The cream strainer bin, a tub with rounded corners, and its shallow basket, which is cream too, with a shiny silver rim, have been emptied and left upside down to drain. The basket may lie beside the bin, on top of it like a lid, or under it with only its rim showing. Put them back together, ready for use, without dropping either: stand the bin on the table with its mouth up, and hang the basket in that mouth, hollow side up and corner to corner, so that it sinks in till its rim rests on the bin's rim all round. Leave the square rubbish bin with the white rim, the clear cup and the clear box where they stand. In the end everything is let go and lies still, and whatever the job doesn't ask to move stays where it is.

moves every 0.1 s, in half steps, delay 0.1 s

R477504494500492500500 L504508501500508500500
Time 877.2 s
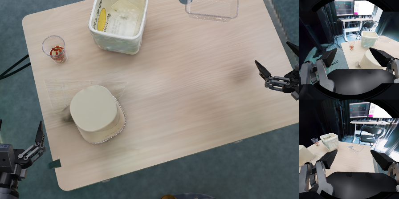C574 R571726348451527583586501551099e625734203 L419727305504525597600498496099e444737153

R455508490498482498500 L506516503498514502500
R426518483499470496500e561462533 L504532503495522503500e440454486
R408526480499464496500e573454547 L510538504495530503500e425444487
R387546471495456493500 L512554502493536503500
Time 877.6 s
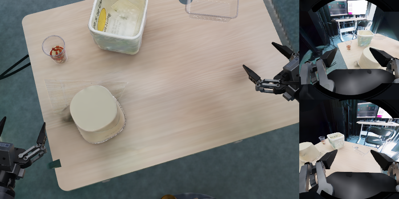C574 R560727346439527575577499563099e631731208 L422729305517526595598500482099e436733153

R372552468495450493500 L513558504493540503500
R369552470497448493500 L513558506493540503500
R371556470497448493500e542476637 L513552508493540505500
R373558470497446493500e523482648 L517552509493540505500
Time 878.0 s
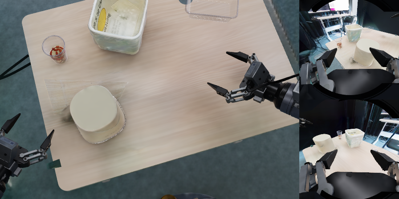C574 R534736339418532548550498586099e642726227 L427739306544530585589501454099e420724158

R373560470497446493500 L519550509495540505500
R375560473497448493500 L521550510493540503500
R373560472497448493500 L518548511493540503500
R373558472497450493500 L514550511495542505500
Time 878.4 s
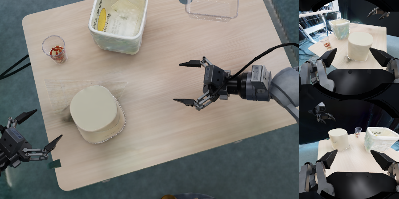C574 R509748331408536513513498599099e638728256 L433749308567535566570502428099e405718171

R373558474497450493500 L510552510495542505500
R386552477497454493500 L503548509495536505500
R402548481499460494500 L500542510495530503500
R427540488499470496500 L499532508496522501500e487504567
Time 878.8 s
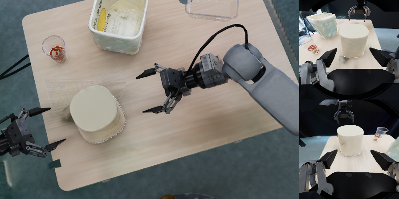C574 R485758325411540481478499598099e618736279 L437759308582540542545501411099e398719189

R443532488499476496500 L497524508498518502500e483490552
R472518497498488498500 L494516501498510502500
R491504503 L497506504
R502502502
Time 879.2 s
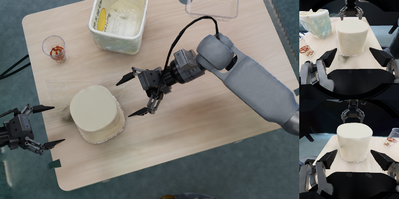C574 R475763323415542468465500594099e606737288 L436763309585541533536500407099e396720198

R500500500
hold
R492504499 L529506511
R484508497 L555512522
R473512491 L558512518
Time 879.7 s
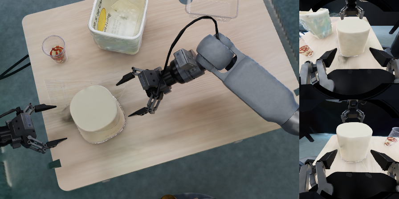C574 R475764323415542468465501594099e605737289 L439764311585541533536499407099e396721199

R467514488 L544512514e495494507
R473512489 L527508511e489484506
R483510493 L518506503
R490506498500502498489 L510500504502500500489
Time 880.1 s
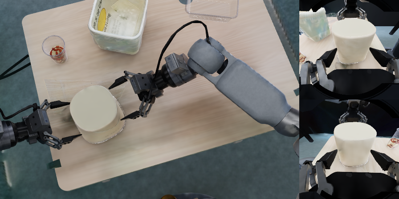C574 R469766321415541468465500594099e602739289 L447766313585541533536499407099e397721201

R492502497500500498489 L506500501502500500489
R495498495500498500487 L506500501500500500487
R491498490500498502492 L509500497500502500493e491486503
R490496486500498502490 L513500496500502498491e489482504
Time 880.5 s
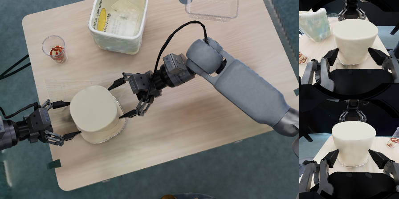C574 R469766321415542469465500594090e601739289 L448766314585540534537500407088e396721201

R487494484500498502490 L517500497500504498492
R487492482499498504488 L519498497500504498490
R485490481 L521496497
R485482481 L519486495
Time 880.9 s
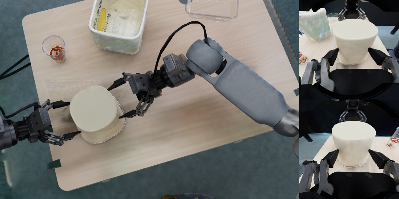C574 R469766321415542469466500594090e601739289 L448766314585541533536500407088e395718201

R485474481 L519478495
R487462484 L521466497e490480500
R486452485 L520456501e488476500
R486462487499496504490 L520466501
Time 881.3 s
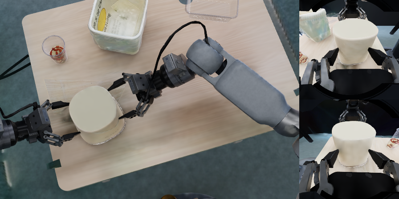C574 R469764320415543469466501594089e601739289 L447763313585542533536500407088e394716201

R488476486499496504490 L520480501
R489484484 L520488499
R487486484 L520490499
R487486484499496504490 L520488499
R487484484499496504490 L520488499
R487484484499496504490 L520490499
R487486484499496504490 L520490499
R487486484499496504490 L520488499
R487486484499496504490 L520488499
R487486484499496504490 L520490499
R487486484499496504490 L520490499
R487486484499496504490 L520490499
R487462484499496504490 L522466500503504496504
R487440484 L523442498
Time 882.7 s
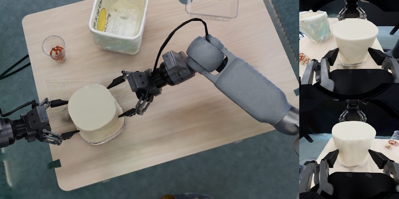C574 R469761321415543469466501594089e602738290 L447761314585542533536499407088e393714200

R492422485505496509490 L528426501509504497500
R500422486509496510490 L535426500513504498500
R517442483520496514490 L551444497524504504500
R527458482532496518490 L563460497535504508500
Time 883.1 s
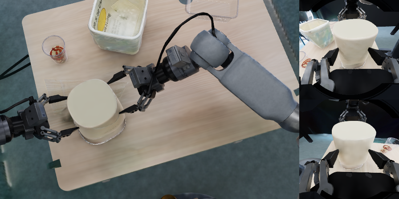C574 R470751321414543471466495594089e605736290 L449750314584541536537506407088e391710198

R540472478537496519490 L576474493541504511500
R544472479539496521490 L579474491543504511500
R548474478545496524490 L585474490549506512500
R550476478551496525490 L587474490552506515500
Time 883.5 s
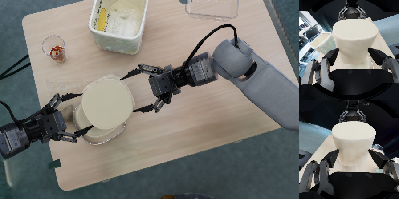C574 R481747322410539483468464588089e618734282 L460747315579538548535536413088e391705191

R551478476551494523490 L586476486554506515500
R548478478551494525490 L584476486555506513500
R540482480549496525490 L575478486553506513500
R535484484549496525490 L569478489553506513500
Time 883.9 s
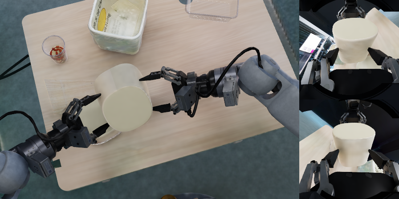C574 R492745323404529495475429566089e632730269 L471745316574529560525571435087e392704185

R525486486549496525490 L556480491553508513500
R516488487549496525490 L546484492553508513500e536564478
R508490489548492526490 L536488492553512511500e541570485
R504494489546488528490 L530492493551516511500
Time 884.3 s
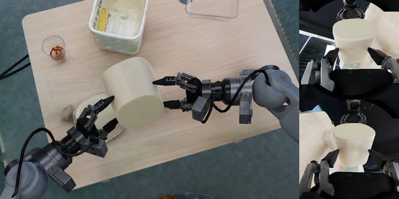C574 R499745324401515502486407533089e636730259 L478744316573515567512594467087e397714182

R498496487544484528490e539428571 L525494494549520510500
R499496482548478526504e528430588 L523498494549524510500
R498500475551472523500e498464573 L521502497548526514500e510536546
R498504473551470521500e476498557 L518506501546524516500e494518560
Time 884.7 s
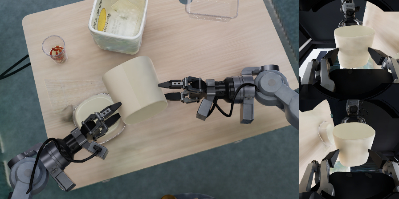C574 R501745326400501496500400499087e638724266 L481744316581500558498600503087e405727185

R495508479546472516500 L518508499544526518500
R494508487544476514500 L520508499544526518500
R497504491546476514500e472492556 L526506500543524520500e486498569
R500504490549476512500e476480559 L528504501545522522500e478486567
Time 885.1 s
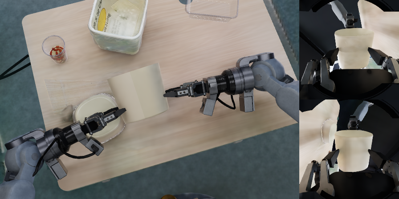C574 R503748325403497477512408463088e634724276 L482748317590497543486592537088e404730196

R505508485549474508500 L538510494542522525500
R509514485549474508500 L542514493542520525500
R515516486550474506500 L548516492540516529500
R517514483550474504500 L553516487537514531500e494494523
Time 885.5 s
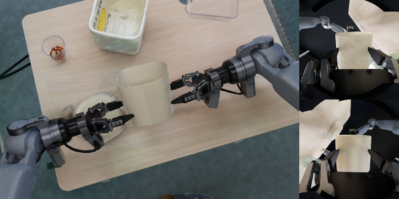C574 R507753325408505461523428435088e631720285 L487752317595506531474572565088e401729206

R523516482550472504500 L562518484537512533500
R526518478548472502500e499468528 L564522481535510534500
R529522474548472502500e508462522 L569522477534508536500
R532524469549470500500 L573518478534504536500
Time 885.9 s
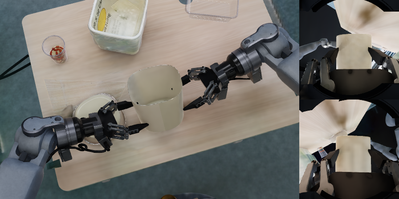C574 R515759325415524452534455417088e631715289 L495760315592526529462544581088e400727208

R530524467545474500500 L571512478529502533500
R526520466540476501500 L567510475525500531500
R518516467532480501500 L558506479520500526500
R514514468528484503500e521470494 L556502481517500521500
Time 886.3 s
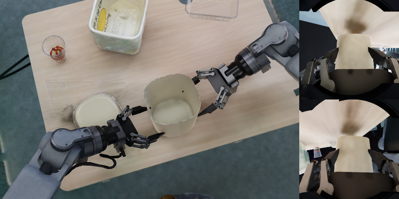C574 R524767323424543452545482412087e635709289 L505768312582545536453517586088e400726206

R509510471522486502500e519470495 L547498486515500517500
R509508473516488501500 L545494487512500512500
R502504478512490502500 L536490492509500508500
R499502480510492504500 L532488493508500503500
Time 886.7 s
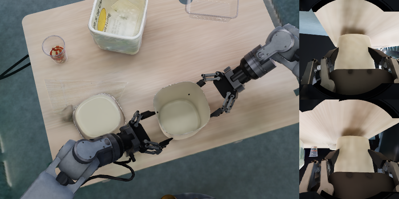C574 R529770322427552456550496413087e639704287 L510772310573554541449503586088e400727207

R493510481503494505500 L523498494e494492513
R489518480 L519506495e491488515
R485516483e495502507 L513506498
R486512485499498504500e494498509 L512502500
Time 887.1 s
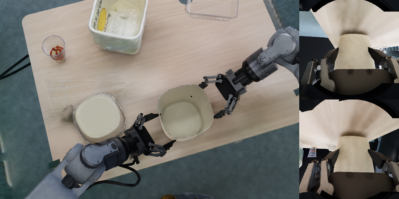C574 R531774322428554456551499414086e640704287 L511775309571555543448501586088e400727208

R486506487 L512496502
R488504488 L514494502
R491500490500498502514 L512492502502500498514e494492511
R491498492 L508492499e492488513
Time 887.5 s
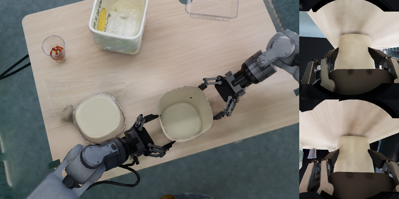C574 R531776322428554457551499414087e639703287 L511778309572555543448501586089e400727208

R495496495498498502510 L502492498502502498509
R506500503 L492504497
R513502508 L487504494
R513500508e503486505 L483502491
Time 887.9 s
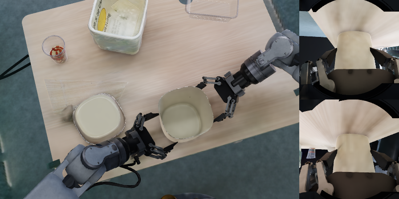C574 R530776321428553456552499414098e639703288 L512776309572554543449500586098e399725209

R509498506e503486505 L491500492
R505500505 L499498496
hold
hold
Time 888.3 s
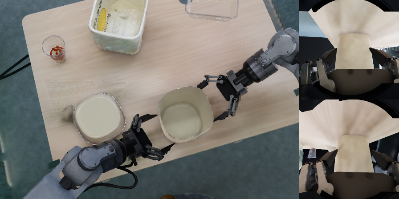C574 R532776322428553456552499414098e639702288 L510777308572554543449500586098e397723208

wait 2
R509498506 L491496494
R518494511 L481494491
R529488519 L472488485
R535480522 L469482480
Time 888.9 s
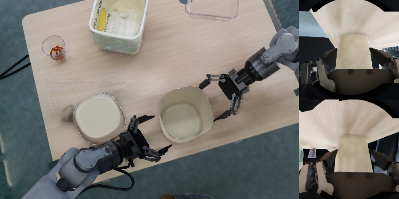C574 R534775323428553455552498415098e639702289 L507776307572554543449500586098e396721206

R513484545505500497500 L451486488497498504500
R491490567505498493500 L436492495497496508500
R451494585508496491472 L409492501496496511472
R429498595508496487472e417504581 L389490499494496513472
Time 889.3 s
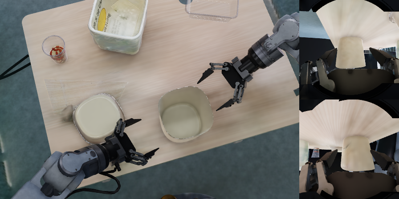C574 R535773333431556455553499415095e635701293 L496774304570558542448501585095e392712200

R402502575508496487460e409496582 L376486501494492513460
R393510555508496487470 L376486499494492513471
R387514521506494487460 L378488500494494513460
R382514504508494487469 L376492503494494513469
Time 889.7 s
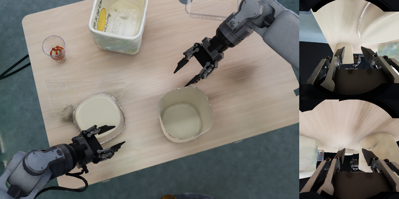C574 R515774345437565456556498417048e617702308 L472771302563566542444501583048e388697193

R382512480508494487460e426478544 L375504505493492515460
R385512462506494487472e430470541 L375512507493492515472
R408512446506492487485 L388524511496494513486
R423512438506492489500 L400534515496494511500
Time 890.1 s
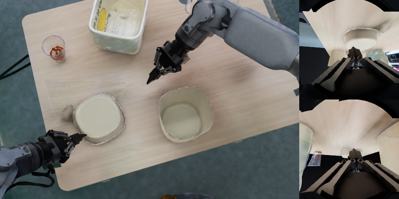C574 R491776341445572458559497419000e602700316 L449772302555573540441499581000e387689190

R448510447505494493500 L429534514495494507500
R461504455505496495500e480482511 L449532514497494506500
R484504477e492480509 L474520508
R496500489 L489508502
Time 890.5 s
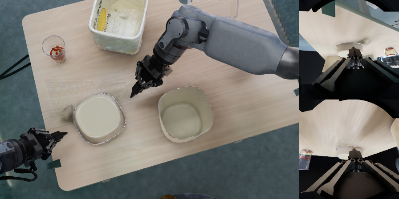C574 R481778332450576459561497421000e596698319 L436778305550577540439498579000e387690190

hold
hold
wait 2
R483512493 L517514509
R468524484 L533524518
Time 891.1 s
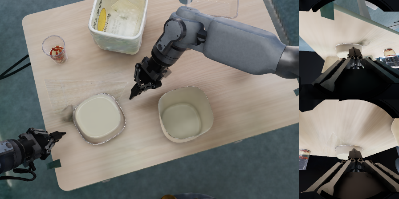C574 R480778331450577459561497421000e595698319 L435779305549577541438498579000e387691191

R463526478 L539522519
R471524479 L534516516
R476516484e481494507 L526508515
R482512485e485490508 L521504510
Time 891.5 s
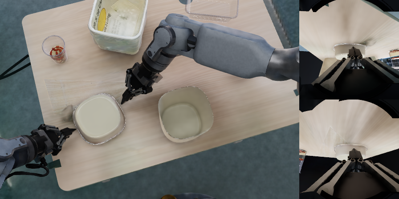C574 R473782328450576459561497421000e591699320 L442783309549577540438498579000e387696195

R488504490 L517498509500502500500
R488496490500498502500 L517496505
R488494488 L518492503502502498500
R487492484499496504500 L520490503503504496500
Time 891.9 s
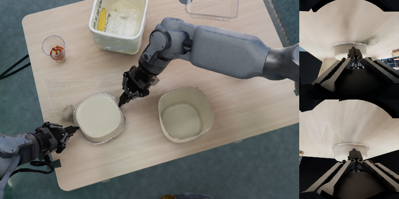C574 R472783326451577459561497421000e589698321 L444784310549578540438498579000e388698196

R483478481496496501500 L524476502499504494500
R481462479492496501500 L528462503498504489500
R485434483484498499500 L527436507493504483500
R487416482476498500500e482470511 L528416505490506476500
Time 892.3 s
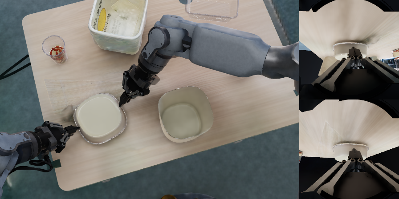C574 R473779326453576456561492421000e589697321 L445780309551577537439503579000e387698197

R498388486460506507500 L533390510489504458500
R515374484447512511500 L546374506486502441500
R523374486442520517500 L551374509487498435500
R525382486442524517500 L549382508487496435500
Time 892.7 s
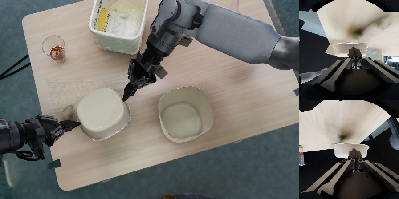C574 R477758325447559439556470422000e592693321 L449760309573562529444530577000e387698199

R528396480442526517500e567510477 L552392505482494436500
R528400476443528515500e576510470 L550402502480490438500
R531416475445530511500 L553412501478488441500
R531424473445530511500 L551420497475486445500
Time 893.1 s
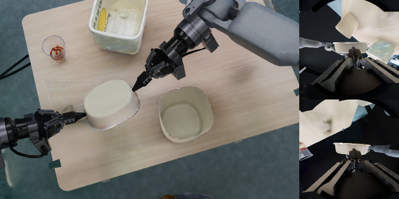C574 R485737325428527436542444429000e608695315 L457740310591528530459563566000e388700199

R531436473446532507500 L554432495472486449500
R529446474449532503500 L554442493470486452500
R529470474448530497500 L551462497463486457500
R526486476446530493500 L551480497460488463500
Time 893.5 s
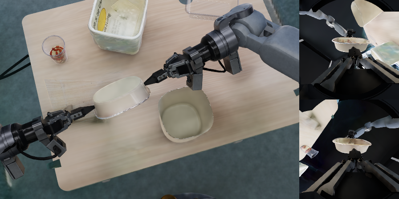C574 R493725325411502454527420446000e627697303 L465728311592502540478587545000e388700195

R525500474447530491500e567478442 L549492496457490466500e497484491
R521502471447528489500e562468444 L550496494455492468500e495478493
R518508468448528485500 L545496496454492474500
R517506470450528485500 L545492496453492478500
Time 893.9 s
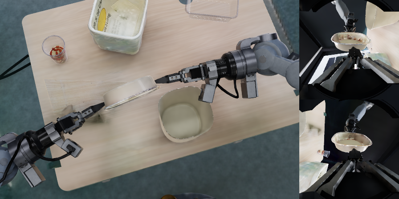C574 R499724326402495480510403476000e641693290 L471727313586496551497599512000e388697193

R516506468452524484500 L546492494453494480500
R513506470452520484500 L548492492454496482500
R513506472448514483500 L550492494452498484500
R515506474446512481500 L554492493450502485500
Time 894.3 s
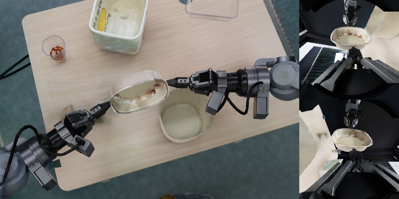C574 R505726326400505502496401512000e650685279 L475729315581506559511596475000e387693191

R520506479445506480500 L556492491448504485500
R523506482442500482500 L558494494446504485500
R531512483440494484500 L563500490446506483500
R535518484440492486500 L567502485447508479500
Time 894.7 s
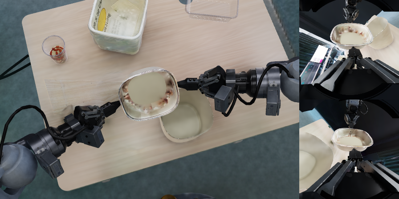C574 R512730325402521503484417554000e653680273 L482732316581523555521576438000e387694194

R539528484442492486500 L570510480447506477500
R540534480442490486500 L573514478447506475500
R542542479439488488500 L573522474448504473500e514558535
R542544479439488490500e485532526 L573524474450502471500e517562529
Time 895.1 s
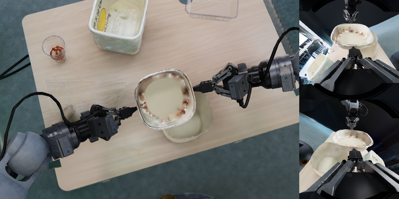C574 R523736322405530487473451583000e653680274 L493738313585531543529540413000e388701202

R540544480444488493500e483536526 L568524473458500471500
R536540482450490498500 L561520476465500470500
R525534486460492499500 L550520478472498473500
R520530487468494499500 L542516481477498478500
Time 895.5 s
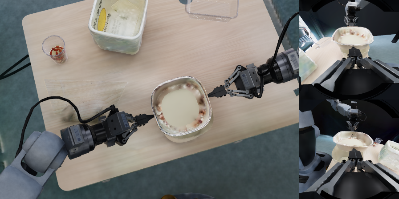C574 R533743319408527470466487593000e650684278 L503744309590526536535506407000e391710206

R506516491482496501500 L526504488488500488500
R495506493494498501500 L515496494497502495500
R489500492 L509492497
R491498492 L509490497
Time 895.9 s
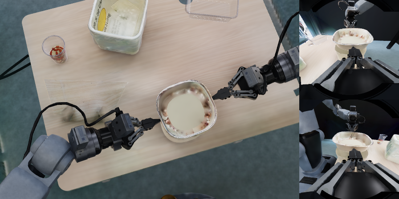C574 R535746319409524466464497593000e649686281 L506747307591523535536496407000e392713206

R491498490 L509490497
R490498490 L509490497
R491498492 L509490497
R491498492 L509490497
R491498490 L509490497
R491498490 L509490497
R491498492 L509490497
R491498490 L509490497
R491498490 L509490497
R495488495492492486500 L514490498495496483500
R500478500484488473500 L522490500489492468500
R493486505492492485500 L519510497492494478500
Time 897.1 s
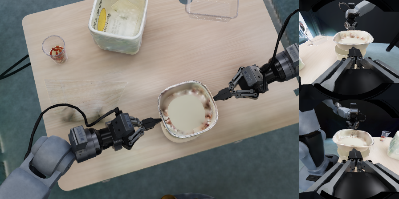C574 R537746319412530463462505592000e648686281 L507746308592517536538491408000e392714206

R488510500 L511524496497500491500
R481524495499498504500 L500514502502502498500
R474520498501498506500 L491506507502500502500
R472512499503498509500 L488496508505500507500
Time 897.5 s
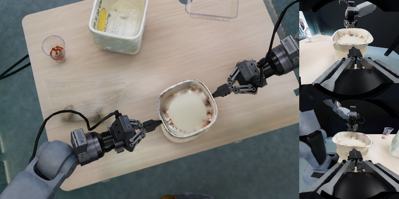C574 R536747321414532461461506592000e647687284 L507750308592514537539487409000e394717205

R472508497502496513500 L486488508507502509500
R483516493503498517500 L497490504508502512500
R492524488505498519500 L508496499511500516500
R500528488505498517500 L517496495510500514500
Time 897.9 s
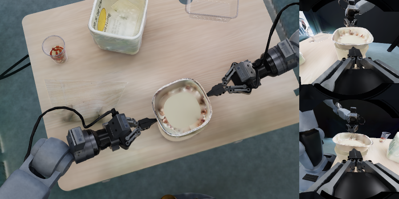C574 R533750322411525462460498592000e645690286 L504752309590521538540494409000e393715205

R502526486504498513500 L520496491507502509500
R501518492501498508500 L513496494506502503500
R503508496 L507496497
R502506500 L501500496
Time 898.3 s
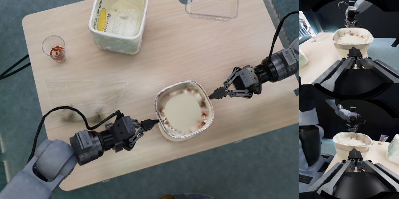C574 R534753321409520462460493591000e644693286 L505753309588526539541500409000e392714205

R504508501 L497506495
R504512501 L497512495
R504516501 L494514497
R504514501 L495512495
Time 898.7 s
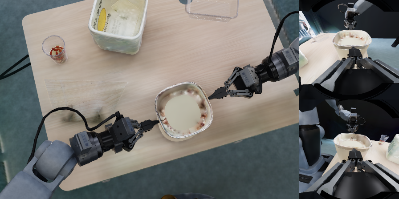C574 R535755322410519462460493591000e643693287 L505754308589525539540501408000e392714205

R506512501 L495508495
R510506504 L491506494
R511504504 L485504491
R517494509e506506489 L479494490
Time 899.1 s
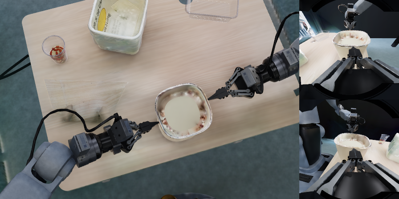C574 R536756322410519461460493591000e643694287 L504755308589525539540501408000e392713204

R522486512e508504487 L478482488e495484479
R516490511 L487484494e498494486
R507500505 L497494495
R500504498
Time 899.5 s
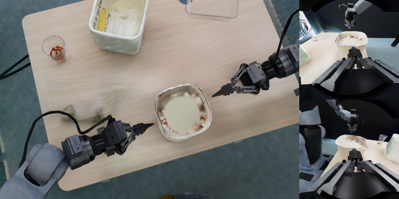C574 R540754324410519461460492591000e644694286 L500754306589525539540501408000e391711201

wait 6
R508486499500500500540 L490490496500500500540
R515472496500500498540 L481482493500500500540
R527452498500500498540 L467472488500500500540
R529440497500500500540 L460464483500500500540
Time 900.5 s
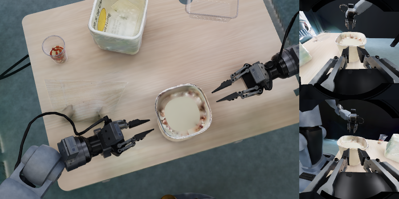C574 R542751323410519461460494591033e645693284 L498751305589525539540500408034e390708199

R531440499502500502540 L460464483500500502540
R529444497502500500540 L464466484500502502540
R521456497502500500532 L473472489502502500531
R516464499502500500519 L477478494502500500518
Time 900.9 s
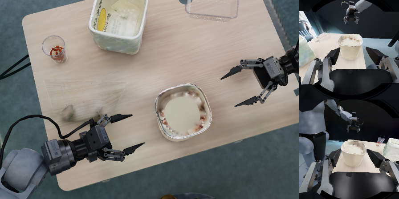C574 R548740322410519462460494591085e649687280 L490744301589525538539500408086e388699194

R508482499500500500508 L490490496500500500507
R504492501 L496498501
L502498502
L502498502
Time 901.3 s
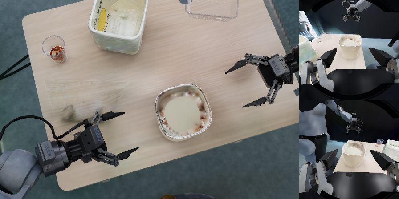C574 R549737322410519462460494592098e650685278 L488742300589525538539500408098e387696193

hold
hold
hold
hold
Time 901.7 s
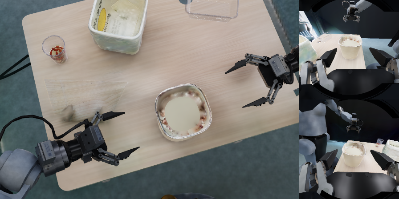C574 R549737322410519462460494592098e650685278 L488742300589525538539500408098e388696193

hold
hold
hold
hold
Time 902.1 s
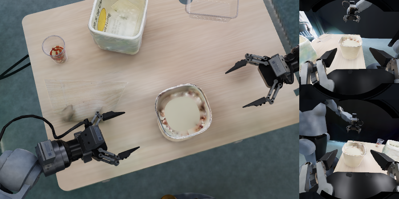C574 R549737322410519462460494592098e650685278 L488742300589525538539500408098e388696193

hold
hold
hold
hold
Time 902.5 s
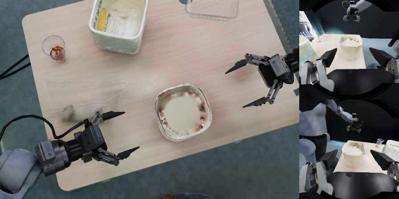C574 R549737322410519462460494591098e650685278 L488742300589525538539500408098e388696193

done
